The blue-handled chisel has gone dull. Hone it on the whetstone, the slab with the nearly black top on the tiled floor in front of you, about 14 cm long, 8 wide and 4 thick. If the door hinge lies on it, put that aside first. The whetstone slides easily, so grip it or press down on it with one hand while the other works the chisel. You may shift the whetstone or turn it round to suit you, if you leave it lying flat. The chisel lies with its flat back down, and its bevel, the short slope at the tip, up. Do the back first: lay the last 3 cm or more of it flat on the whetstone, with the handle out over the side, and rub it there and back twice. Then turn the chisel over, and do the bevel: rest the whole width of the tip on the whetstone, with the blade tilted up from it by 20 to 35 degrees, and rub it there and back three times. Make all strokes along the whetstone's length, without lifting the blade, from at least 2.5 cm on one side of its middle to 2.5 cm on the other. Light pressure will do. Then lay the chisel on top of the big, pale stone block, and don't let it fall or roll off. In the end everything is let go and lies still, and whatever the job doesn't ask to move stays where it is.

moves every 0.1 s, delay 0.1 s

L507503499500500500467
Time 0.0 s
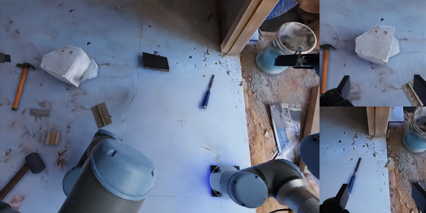C573 R594608317501587550600502495088 L373609322501588548600502495087

L514507499501501500467
L531516498502502500468
L544522497503502499484
L559529496503503499500
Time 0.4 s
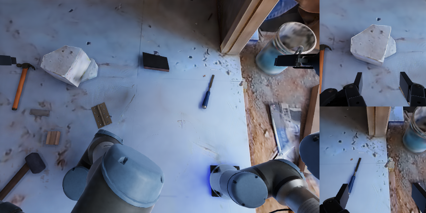C573 R594608317501587550600502495088 L380613321502587549600502493054

L564532495503503499500
L566533496504504499500
L563531495504503499500
L564531496504503499500
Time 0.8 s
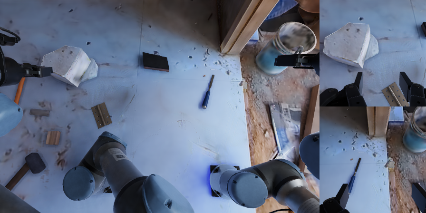C573 R594608317501587550600502495088 L402625320505585553599501490054

L566533495504503500500
L568535495504504499500
L568534494504504499500
L568534494503504499500
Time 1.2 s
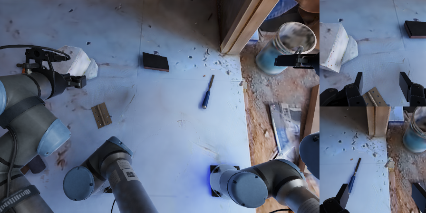C573 R594608317501587550600502495088 L426637318508582556599500485054

L569534494503503499500
L568534495504503499500
L568535495504503499500
L565534495503504499500
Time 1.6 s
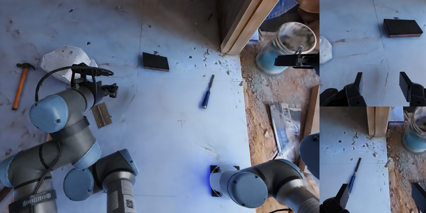C573 R594608317501587550600502495088 L451649317511579560598500481054

L564533494503504499500
L564533495503503499500
L567535494504503499500
L568536494503503499500
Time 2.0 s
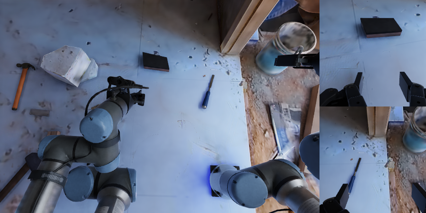C573 R594608317501587550600502495088 L474661315515576563597500477054

L568536494503504499500
L568535494503504499500
L568534495504504499500
L566533495504503499500
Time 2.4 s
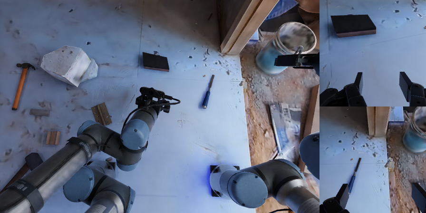C573 R594608317501587550600502495088 L499674313519574565596500473054

L564532495503503499500
L559529495503502499500
L555528496502502499500
L551526496502502499500
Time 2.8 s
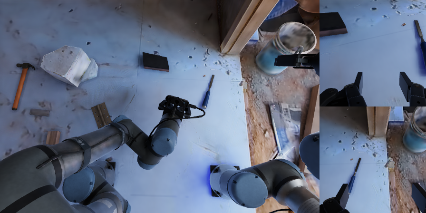C573 R594608317501587550600502495088 L521686311522571567595500469054

L550525496
L547523496502502499500
L546523497
L542521497502502500500
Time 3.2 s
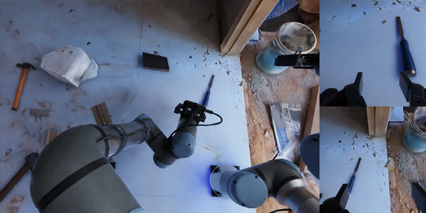C573 R594608317501587550600502495088 L539695310524569568594500467054

L540520497502501500500
L529515497
L520510498
L509504499
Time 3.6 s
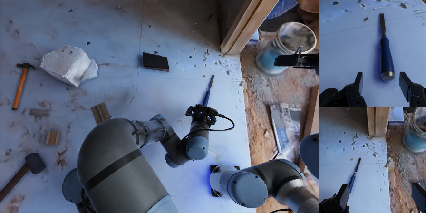C573 R594608317501587550600502495088 L552701309525568569594500466054

L504502500
hold
hold
L503504502500501500486
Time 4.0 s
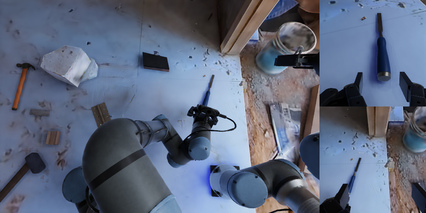C573 R594608317501587550600502495088 L553702309525568569594500466054

L505508504500501500486
L509516509500500500487
L510522514
L509522515
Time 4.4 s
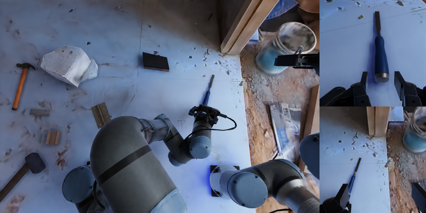C573 R594608317501587550600502495088 L555706311525568569594500466040

L506518513
L504510509
L503507506
L501503503500499499460
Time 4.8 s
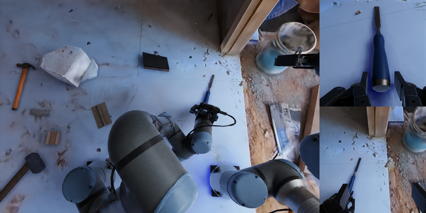C573 R594608317501587550600502495088 L558712315525568569594501466040

L500502502500499499460
L500500501500500500461
L500500501500500500473
L500493501500500500473
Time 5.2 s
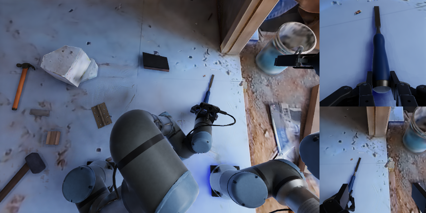C573 R594608317501587550600502495088 L558712315525568569594500466027

L500486501500500500473
L500470500
L500461500
L500463500
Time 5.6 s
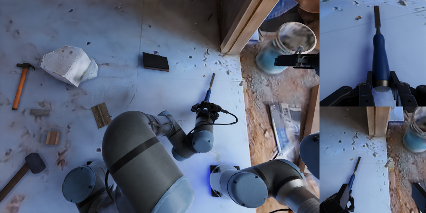C573 R594608317501587550600502495088 L558706316524568569594500466027

L500473500
L500486500
L500493500
hold
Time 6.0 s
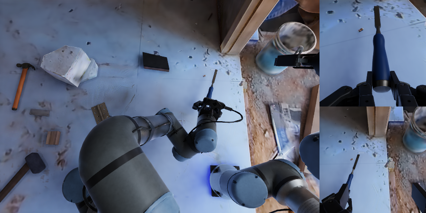C573 R594608317501587550600502495088 L558698315524568569594500466027

hold
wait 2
R495505503500498500460 L493498502
R490510506501496500460 L486498504
R477524515501490501460 L471498508
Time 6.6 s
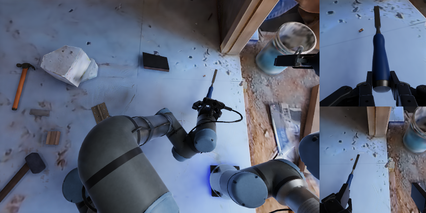C573 R593608317500587550600502496078 L557697316525568569594500466027

R468533521502485501460 L461499510
R460543526502481501460 L446498515
R457545527502480501460 L438497517500501499490
R454549529502479502471 L432497519
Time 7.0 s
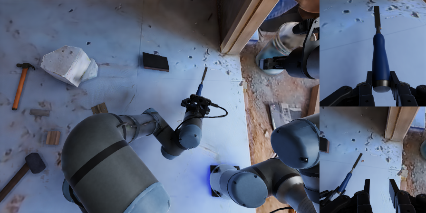C573 R581620324490585551599503515022 L541697320525568569594500466027

R452550531502478502486 L431497518
R451552531503478502500 L434498518500501500490
R451552531503478501500 L437497517
R451552531503478501500 L437497517
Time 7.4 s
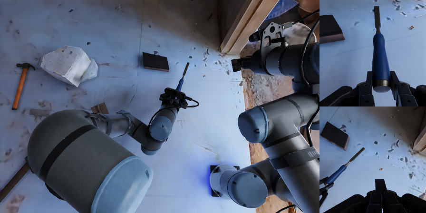C573 R564638335474583549591504541001 L517696326526568569594500465027

R451552531502478501500 L434497518500501499490
R452550530502479501500 L437500517
R454548528502479501500 L443503516
R454549528503479502500 L460507511
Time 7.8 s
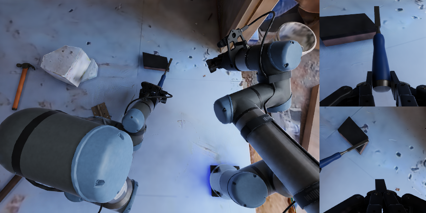C573 R546657346460581543576504564001 L494696332528567568593499464027

R452550530503478502500 L472510508
R452551530503479502500 L489511502
R453549530503479501500 L495510501
R456546528502482501500 L500506499
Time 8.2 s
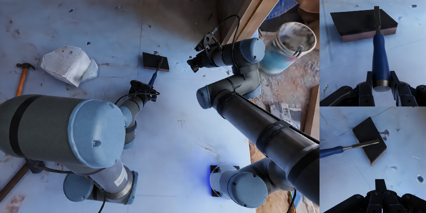C573 R529675357448579533557502582001 L485698335528567569593499464027

R458543527502483501500 L500504499
R463539523501487501500
R467536521501488501500
R470532518501490501500
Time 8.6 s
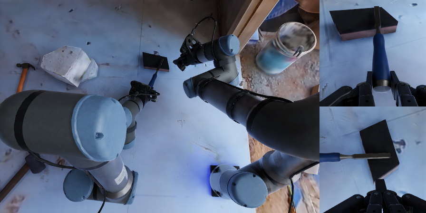C573 R515690366442578524539501592001 L485699335528567569593499464027

R472530518502491501500
R479522513501494500500
R485515509501495500500
R493507504
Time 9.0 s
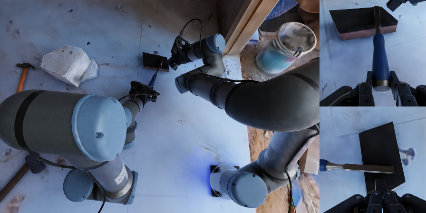C573 R506699372439577519530500596001 L485700335528567569593499464027

R497504502
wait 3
R500504498
R500507495
R500509494
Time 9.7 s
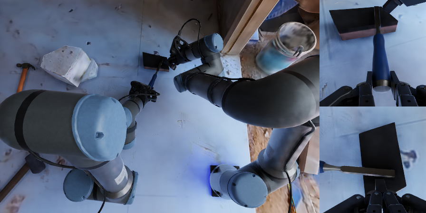C573 R505701372438577518528500596001 L485700335528567569593499464027

R500508494
R500505497
R500503498
hold
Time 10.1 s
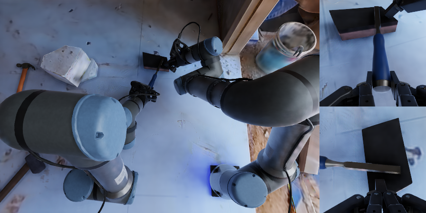C573 R505703371438577518528500596001 L485700335528567569593499464027

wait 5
R500501500
R500502500
R500502500
hold
R500502499
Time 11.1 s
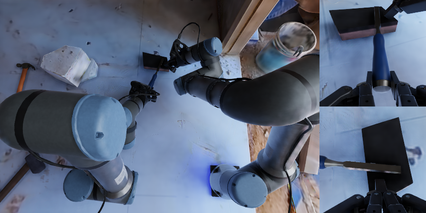C573 R505704371438577518528499596001 L485700335528567569593499464027

R500502499
R500502499
R501502499
R501502499
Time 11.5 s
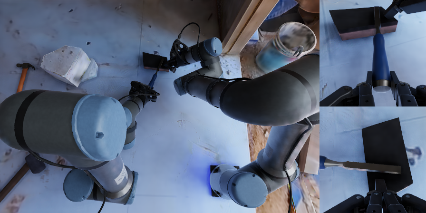C573 R505704371438576518528499596001 L485700335528567569593499464027

R501502499
R500502499
R500502499 L500502499
R501502499 L500503498
R501502499 L500508496
R501502499 L500512495
R501502499 L500513495
R501502499 L500511497
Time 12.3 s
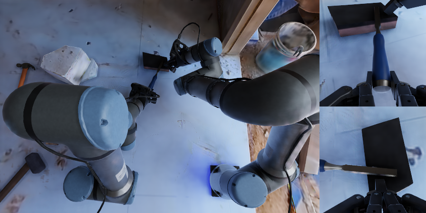C573 R504704371438576518528499596001 L485703333528567569593499464027

R501502499 L500506498
R501503499 L500504499
R501503499 L489501502499501500490
R501502499 L478501505498501501490
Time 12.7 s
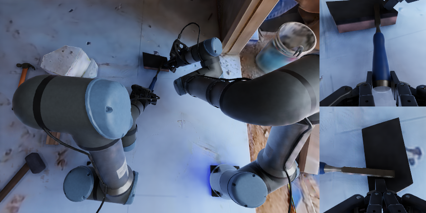C573 R504704371438576518528499596001 L484705333528567568593499463027

R501502499 L457501509497500501490
R501502499 L446500511497500502490
R501502499 L448500511497500501490
R501502499 L461499509497500501490
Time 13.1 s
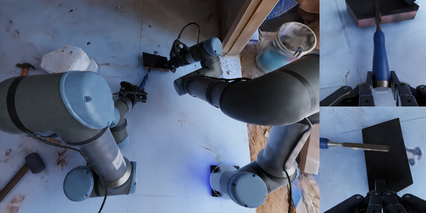C573 R504704371438576518528499596001 L470705336527570566593499463027

R501502499 L492499502497500501490
R501502499 L513499497497500502490
R501502499 L542500491497500502490
R501502499 L553500489497499501490
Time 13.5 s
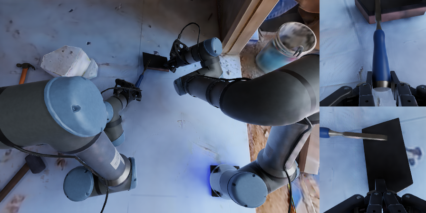C573 R504704371438576518528499596001 L467705336526573563593499463027

R501502499 L552499489497500501490
R501502499 L539499492
R501502499 L508499499497500501490
R501502499 L486500504497500501490
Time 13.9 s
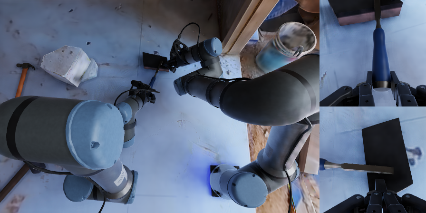C573 R504704371438576518528499596001 L483706333525576560593499463027

R501502499 L457499510497500502490
R501502499 L446499511497500502490
L448499511497500501490
L460500508497500501490
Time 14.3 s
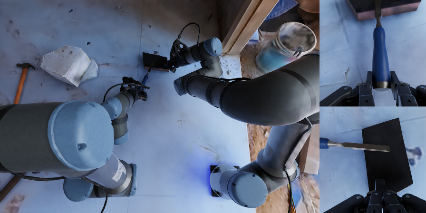C573 R504704371438576518528499596001 L469706336524579557593499463027

L492500502
L514500497497500501490
R501501499 L543499491497500501490
L553499489496500502490
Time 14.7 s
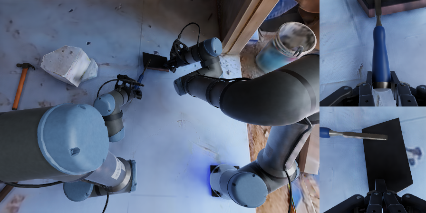C573 R504704371438576518528499596001 L467706336523581554593498463027

L551499489497500502490
L539500492497500501490
L519501496
L508500498
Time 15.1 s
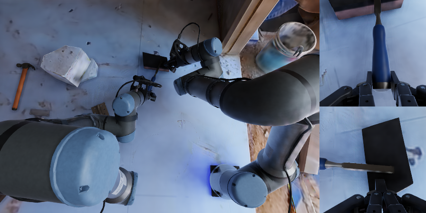C573 R504704371438576518528499596001 L484705333522583551593499463027

hold
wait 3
L500492501
L500484501500499499490
R501500500 L499474504501494495490
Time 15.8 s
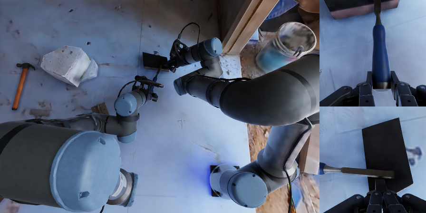C573 R504704371438576518528499596001 L484704332522583551593498463027

L498470506501490491490
L496467511501483484490
L494466514500479479490
L492465518499473471490
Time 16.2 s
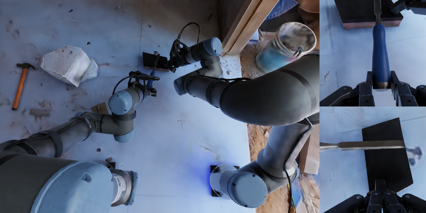C573 R504704371438576518528500596001 L484694335525580555596486477027

L491464519499471467490
L491464520497470463490
L491465520496471461490
L491467521493473459490
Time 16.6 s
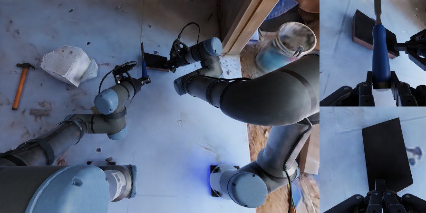C573 R504704371438576518528500596001 L480681342535568564584447511027

L491469520492475459490
L491472520490477458490
L490473520490479457490
L490476521488481455490
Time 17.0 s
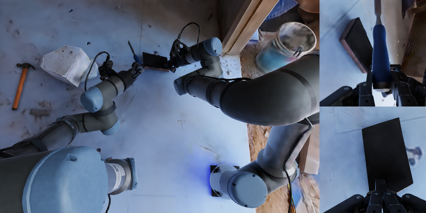C573 R504704371438576518528500596001 L477670349546554571539416539027

L490479521486483455490
L491483521484485455490
L490486520483487455490
L490487520482490454490
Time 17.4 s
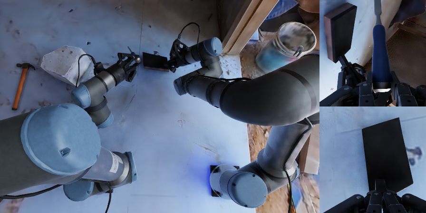C573 R504704371438576518528500596001 L474662356556537574480420556027

L490486520480492453490
L491487520480494455490
L492489519479496457490
L493498515482498465490
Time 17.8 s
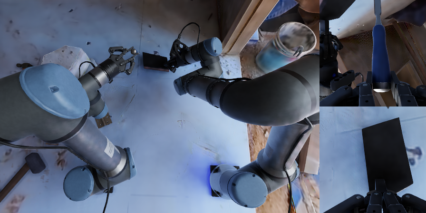C573 R504704371438576518528500596001 L470657363565519573437460567027

L494504513485500470490
R501500499 L496509508490500481490
L497510506493500487490
L497508500497500495490
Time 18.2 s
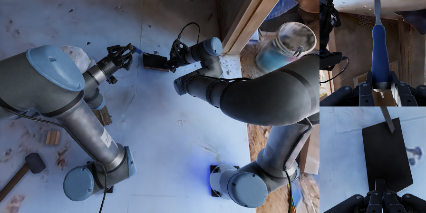C573 R504704370438576518528500596001 L468658367569508572429496570027

L495506498
L492506492
L489509489499500501490
L484513484495500504490
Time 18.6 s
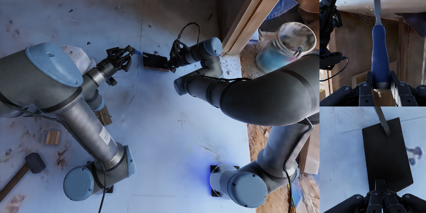C573 R505704370438577518528500596001 L466661366570507571428499570027

L481516481492500507490
L480518479491500510490
L480519479491500510490
L481521480491500511490
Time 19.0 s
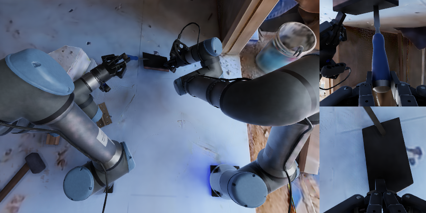C573 R505704370438577518528500596001 L460667359569520570429500570027

L481523480490500510490
L483524482490499510490
L483525483490499510490
L487523487492499509490
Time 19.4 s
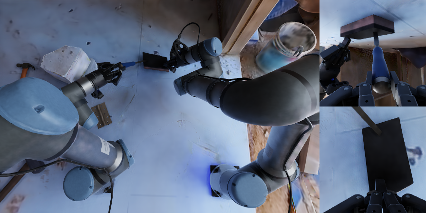C573 R505704370438577518528500596001 L453675352565537567428499570027

R501501500 L489520489493500508490
L493514493494500506490
L495509495496500505490
L498504498498500502490
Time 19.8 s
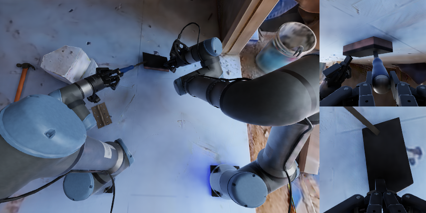C573 R505704370438577518528500596001 L449682348560549563428499570027

hold
hold
hold
hold
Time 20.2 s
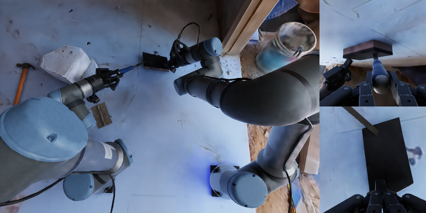C573 R505704370438577518528500596001 L449682348560550563428499570026

L498500501499500501490
L497500501498500502490
L508500498498500503490
L522500495498500502490
L543501491498500502490
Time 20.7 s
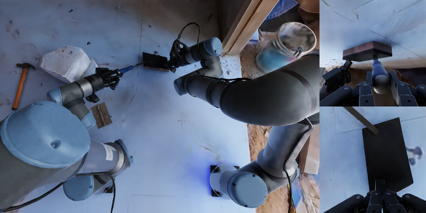C573 R505704370438577518528500596001 L450682348559552562428498570026

L554501489497500502490
R501502500 L551502488497500502490
L539501491497500502490
L508502497497500502490
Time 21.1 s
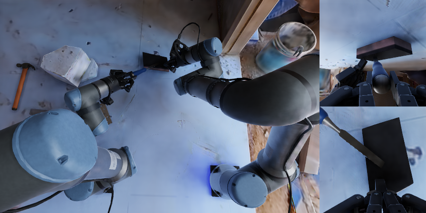C573 R504704370438576518528500596001 L467682344557556560428499570026

L486501503497500502490
L456500509498500503490
L446499512498500503490
L448500511498500503490
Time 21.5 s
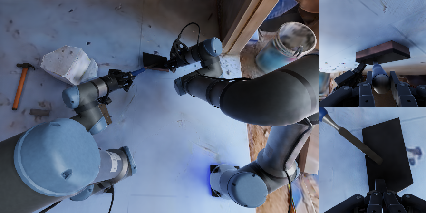C573 R504704370438576518528499596001 L461683345556559558428499570026

L460500509
L491500502498500502490
L513499498
L543500491497500503490
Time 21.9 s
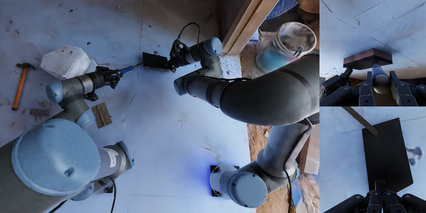C573 R504704370438576518528499596001 L450683347554562557428499570026

L554501488498500502490
L551502488497500503490
L539501491498500502490
L508501498497500502490
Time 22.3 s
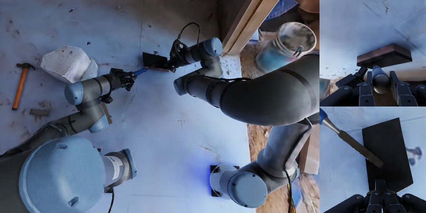C573 R504704370438576518528499596001 L467683344552565555428498570026

L486500504498500502490
L456500510497499503490
L446500512498500503490
L448499511498500502490
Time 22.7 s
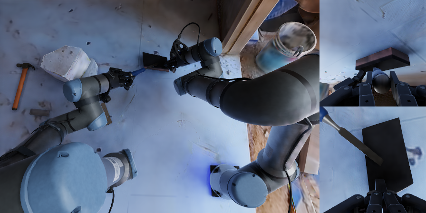C573 R504704370438576518528499596001 L461683345550569553428499570026

L460500509498500502490
L491500502498499502490
L513500497498500503490
L542500490498500502490
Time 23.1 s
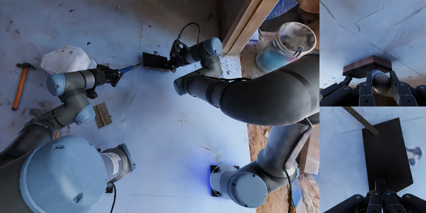C573 R504704370438576518528499596001 L450683347548571551428499569026

L554500488497500502490
L551501489497500502490
R501502500 L539501491497500503490
R501502500 L507501498498500503490
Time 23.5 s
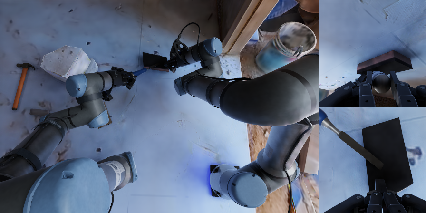C573 R504704370438576518528499596001 L467683344546574549428499570026

R501502500 L486501503498500502490
L457500510498500502490
L446500512498500502490
L448499511498500503490
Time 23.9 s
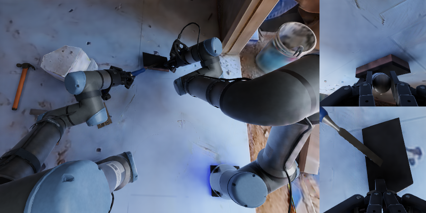C573 R504704370438576518528499596001 L461683345544577546428499570026

L460500509498500502490
L480499505
R501501500 L490500502
hold
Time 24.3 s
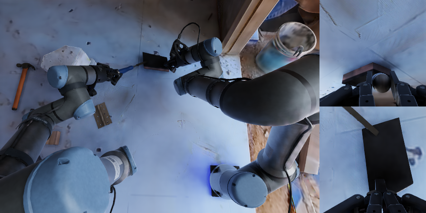C573 R504704370438576518528499596001 L448683347542579545428499570026

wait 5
L500496500
L500493500
L496484501501500499490
L492479502502500498490
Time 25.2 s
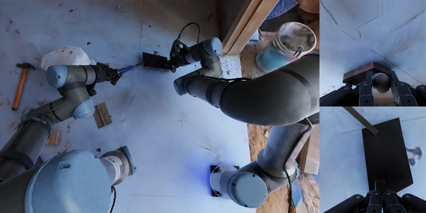C573 R504704370438576518528499596001 L448682347543579545428499570026

R501497499 L477471504504500496490
R501494499 L466469504506499494490
R502483499 L449468505508499492490
R502473500 L443471505509499491490
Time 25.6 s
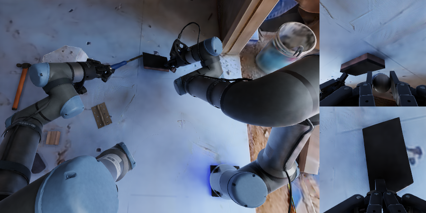C573 R505703370438577518528500596001 L439672348547574549428500569026

R507460499500500500540 L437477506508500492490
R511453498500500500540 L439483506507500493490
R517443496500500500540 L436491506505500495490
R519438495501500501540 L433496506504500495490
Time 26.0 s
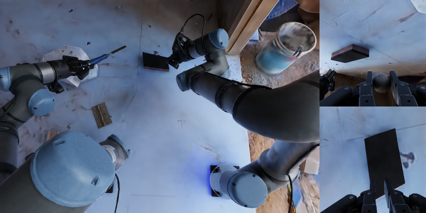C573 R508690369439577517528501596022 L417664350553564556428500569026

R519441495501500501540 L430499506504500496490
R517448496501500500540 L429499506504500495490
R512464497500500500536 L429499506504500496490
R509474498500500500524 L429499506504500496490
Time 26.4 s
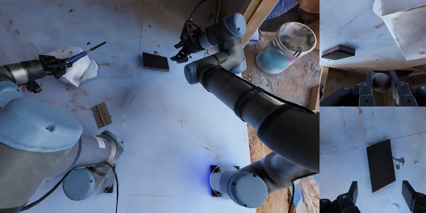C573 R514671367439577518528500596071 L392664351557558559428501569026

R504488499500500500511 L437502505504500496490
R502493500 L444504505503499496490
R500498501 L460512504502500497490
R500497501 L469517503
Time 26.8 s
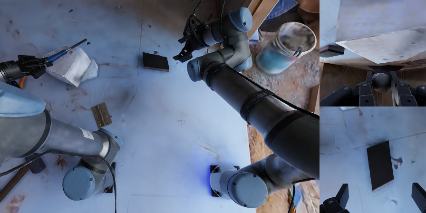C573 R516666367439577517528500596088 L370664353559552561427501569026

R500497500 L485522501
L492523500
L499519500
L500515500
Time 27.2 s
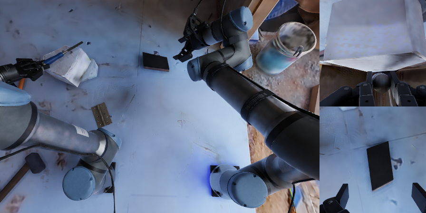C573 R515666367439577518528500596088 L364671353560551562428501569026

L500508500
L500506500
L500503500
L500502500
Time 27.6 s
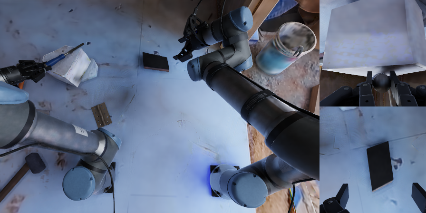C573 R515666367439577518528500596088 L364674353560551562428501569026

hold
hold
L500501500500500500540
L500501500500500500540
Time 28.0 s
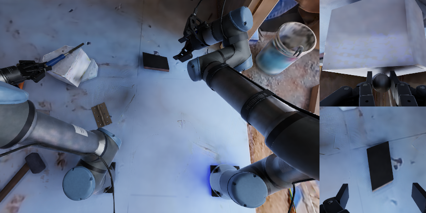C573 R515666367439577518528500596088 L364675353560551562428501569026

L500500500500500500540
L499499500500500500535
L496493496500500500522
L493487493500500500510
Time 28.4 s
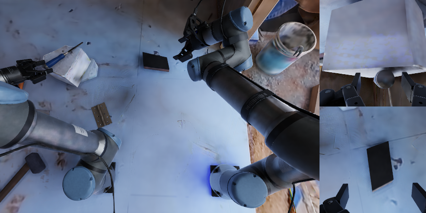C573 R515666367439577518528500596088 L364675353560551561428502569065

L488476488
L485469486
L482461483
L482458482
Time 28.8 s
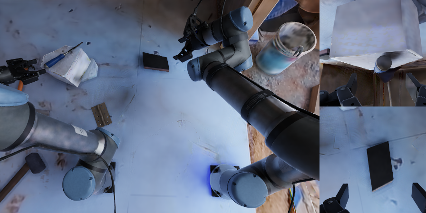C573 R515666367439577518528500596088 L360666349560551561428502569069

L482456482
L483456483
L487466487
L491475491
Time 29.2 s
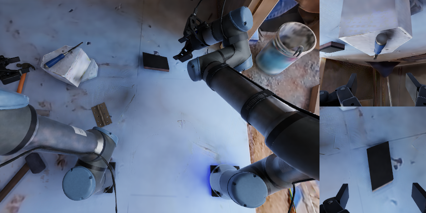C573 R515666367439577518528500596088 L354652343560551561428502569069

L496489496
L498494498
hold
hold
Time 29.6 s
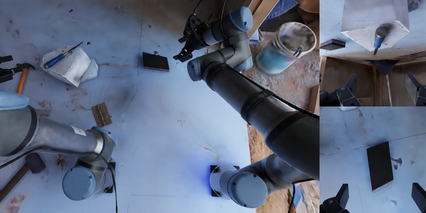C573 R515666367439577518528500596088 L352647341560551561428502569069

hold
hold
hold
hold
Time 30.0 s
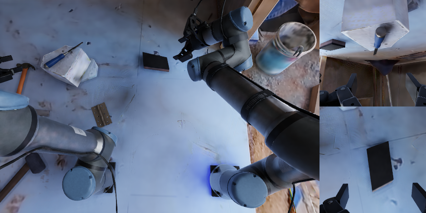C573 R515666367439577518528500596088 L352647341560551562428502569069

hold
hold
hold
hold
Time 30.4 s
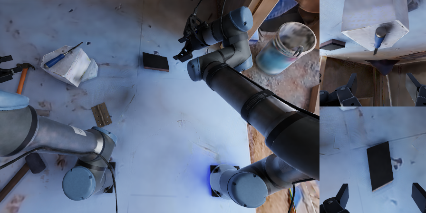C573 R515666367439577518528500596088 L352647341560551562428502569069

hold
hold
hold
hold
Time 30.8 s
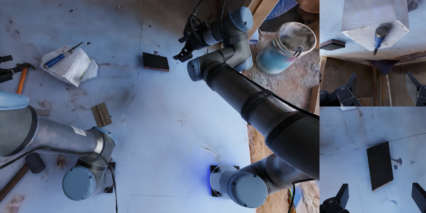C573 R515666367439577518528500596088 L352647341560551562428502569069

done
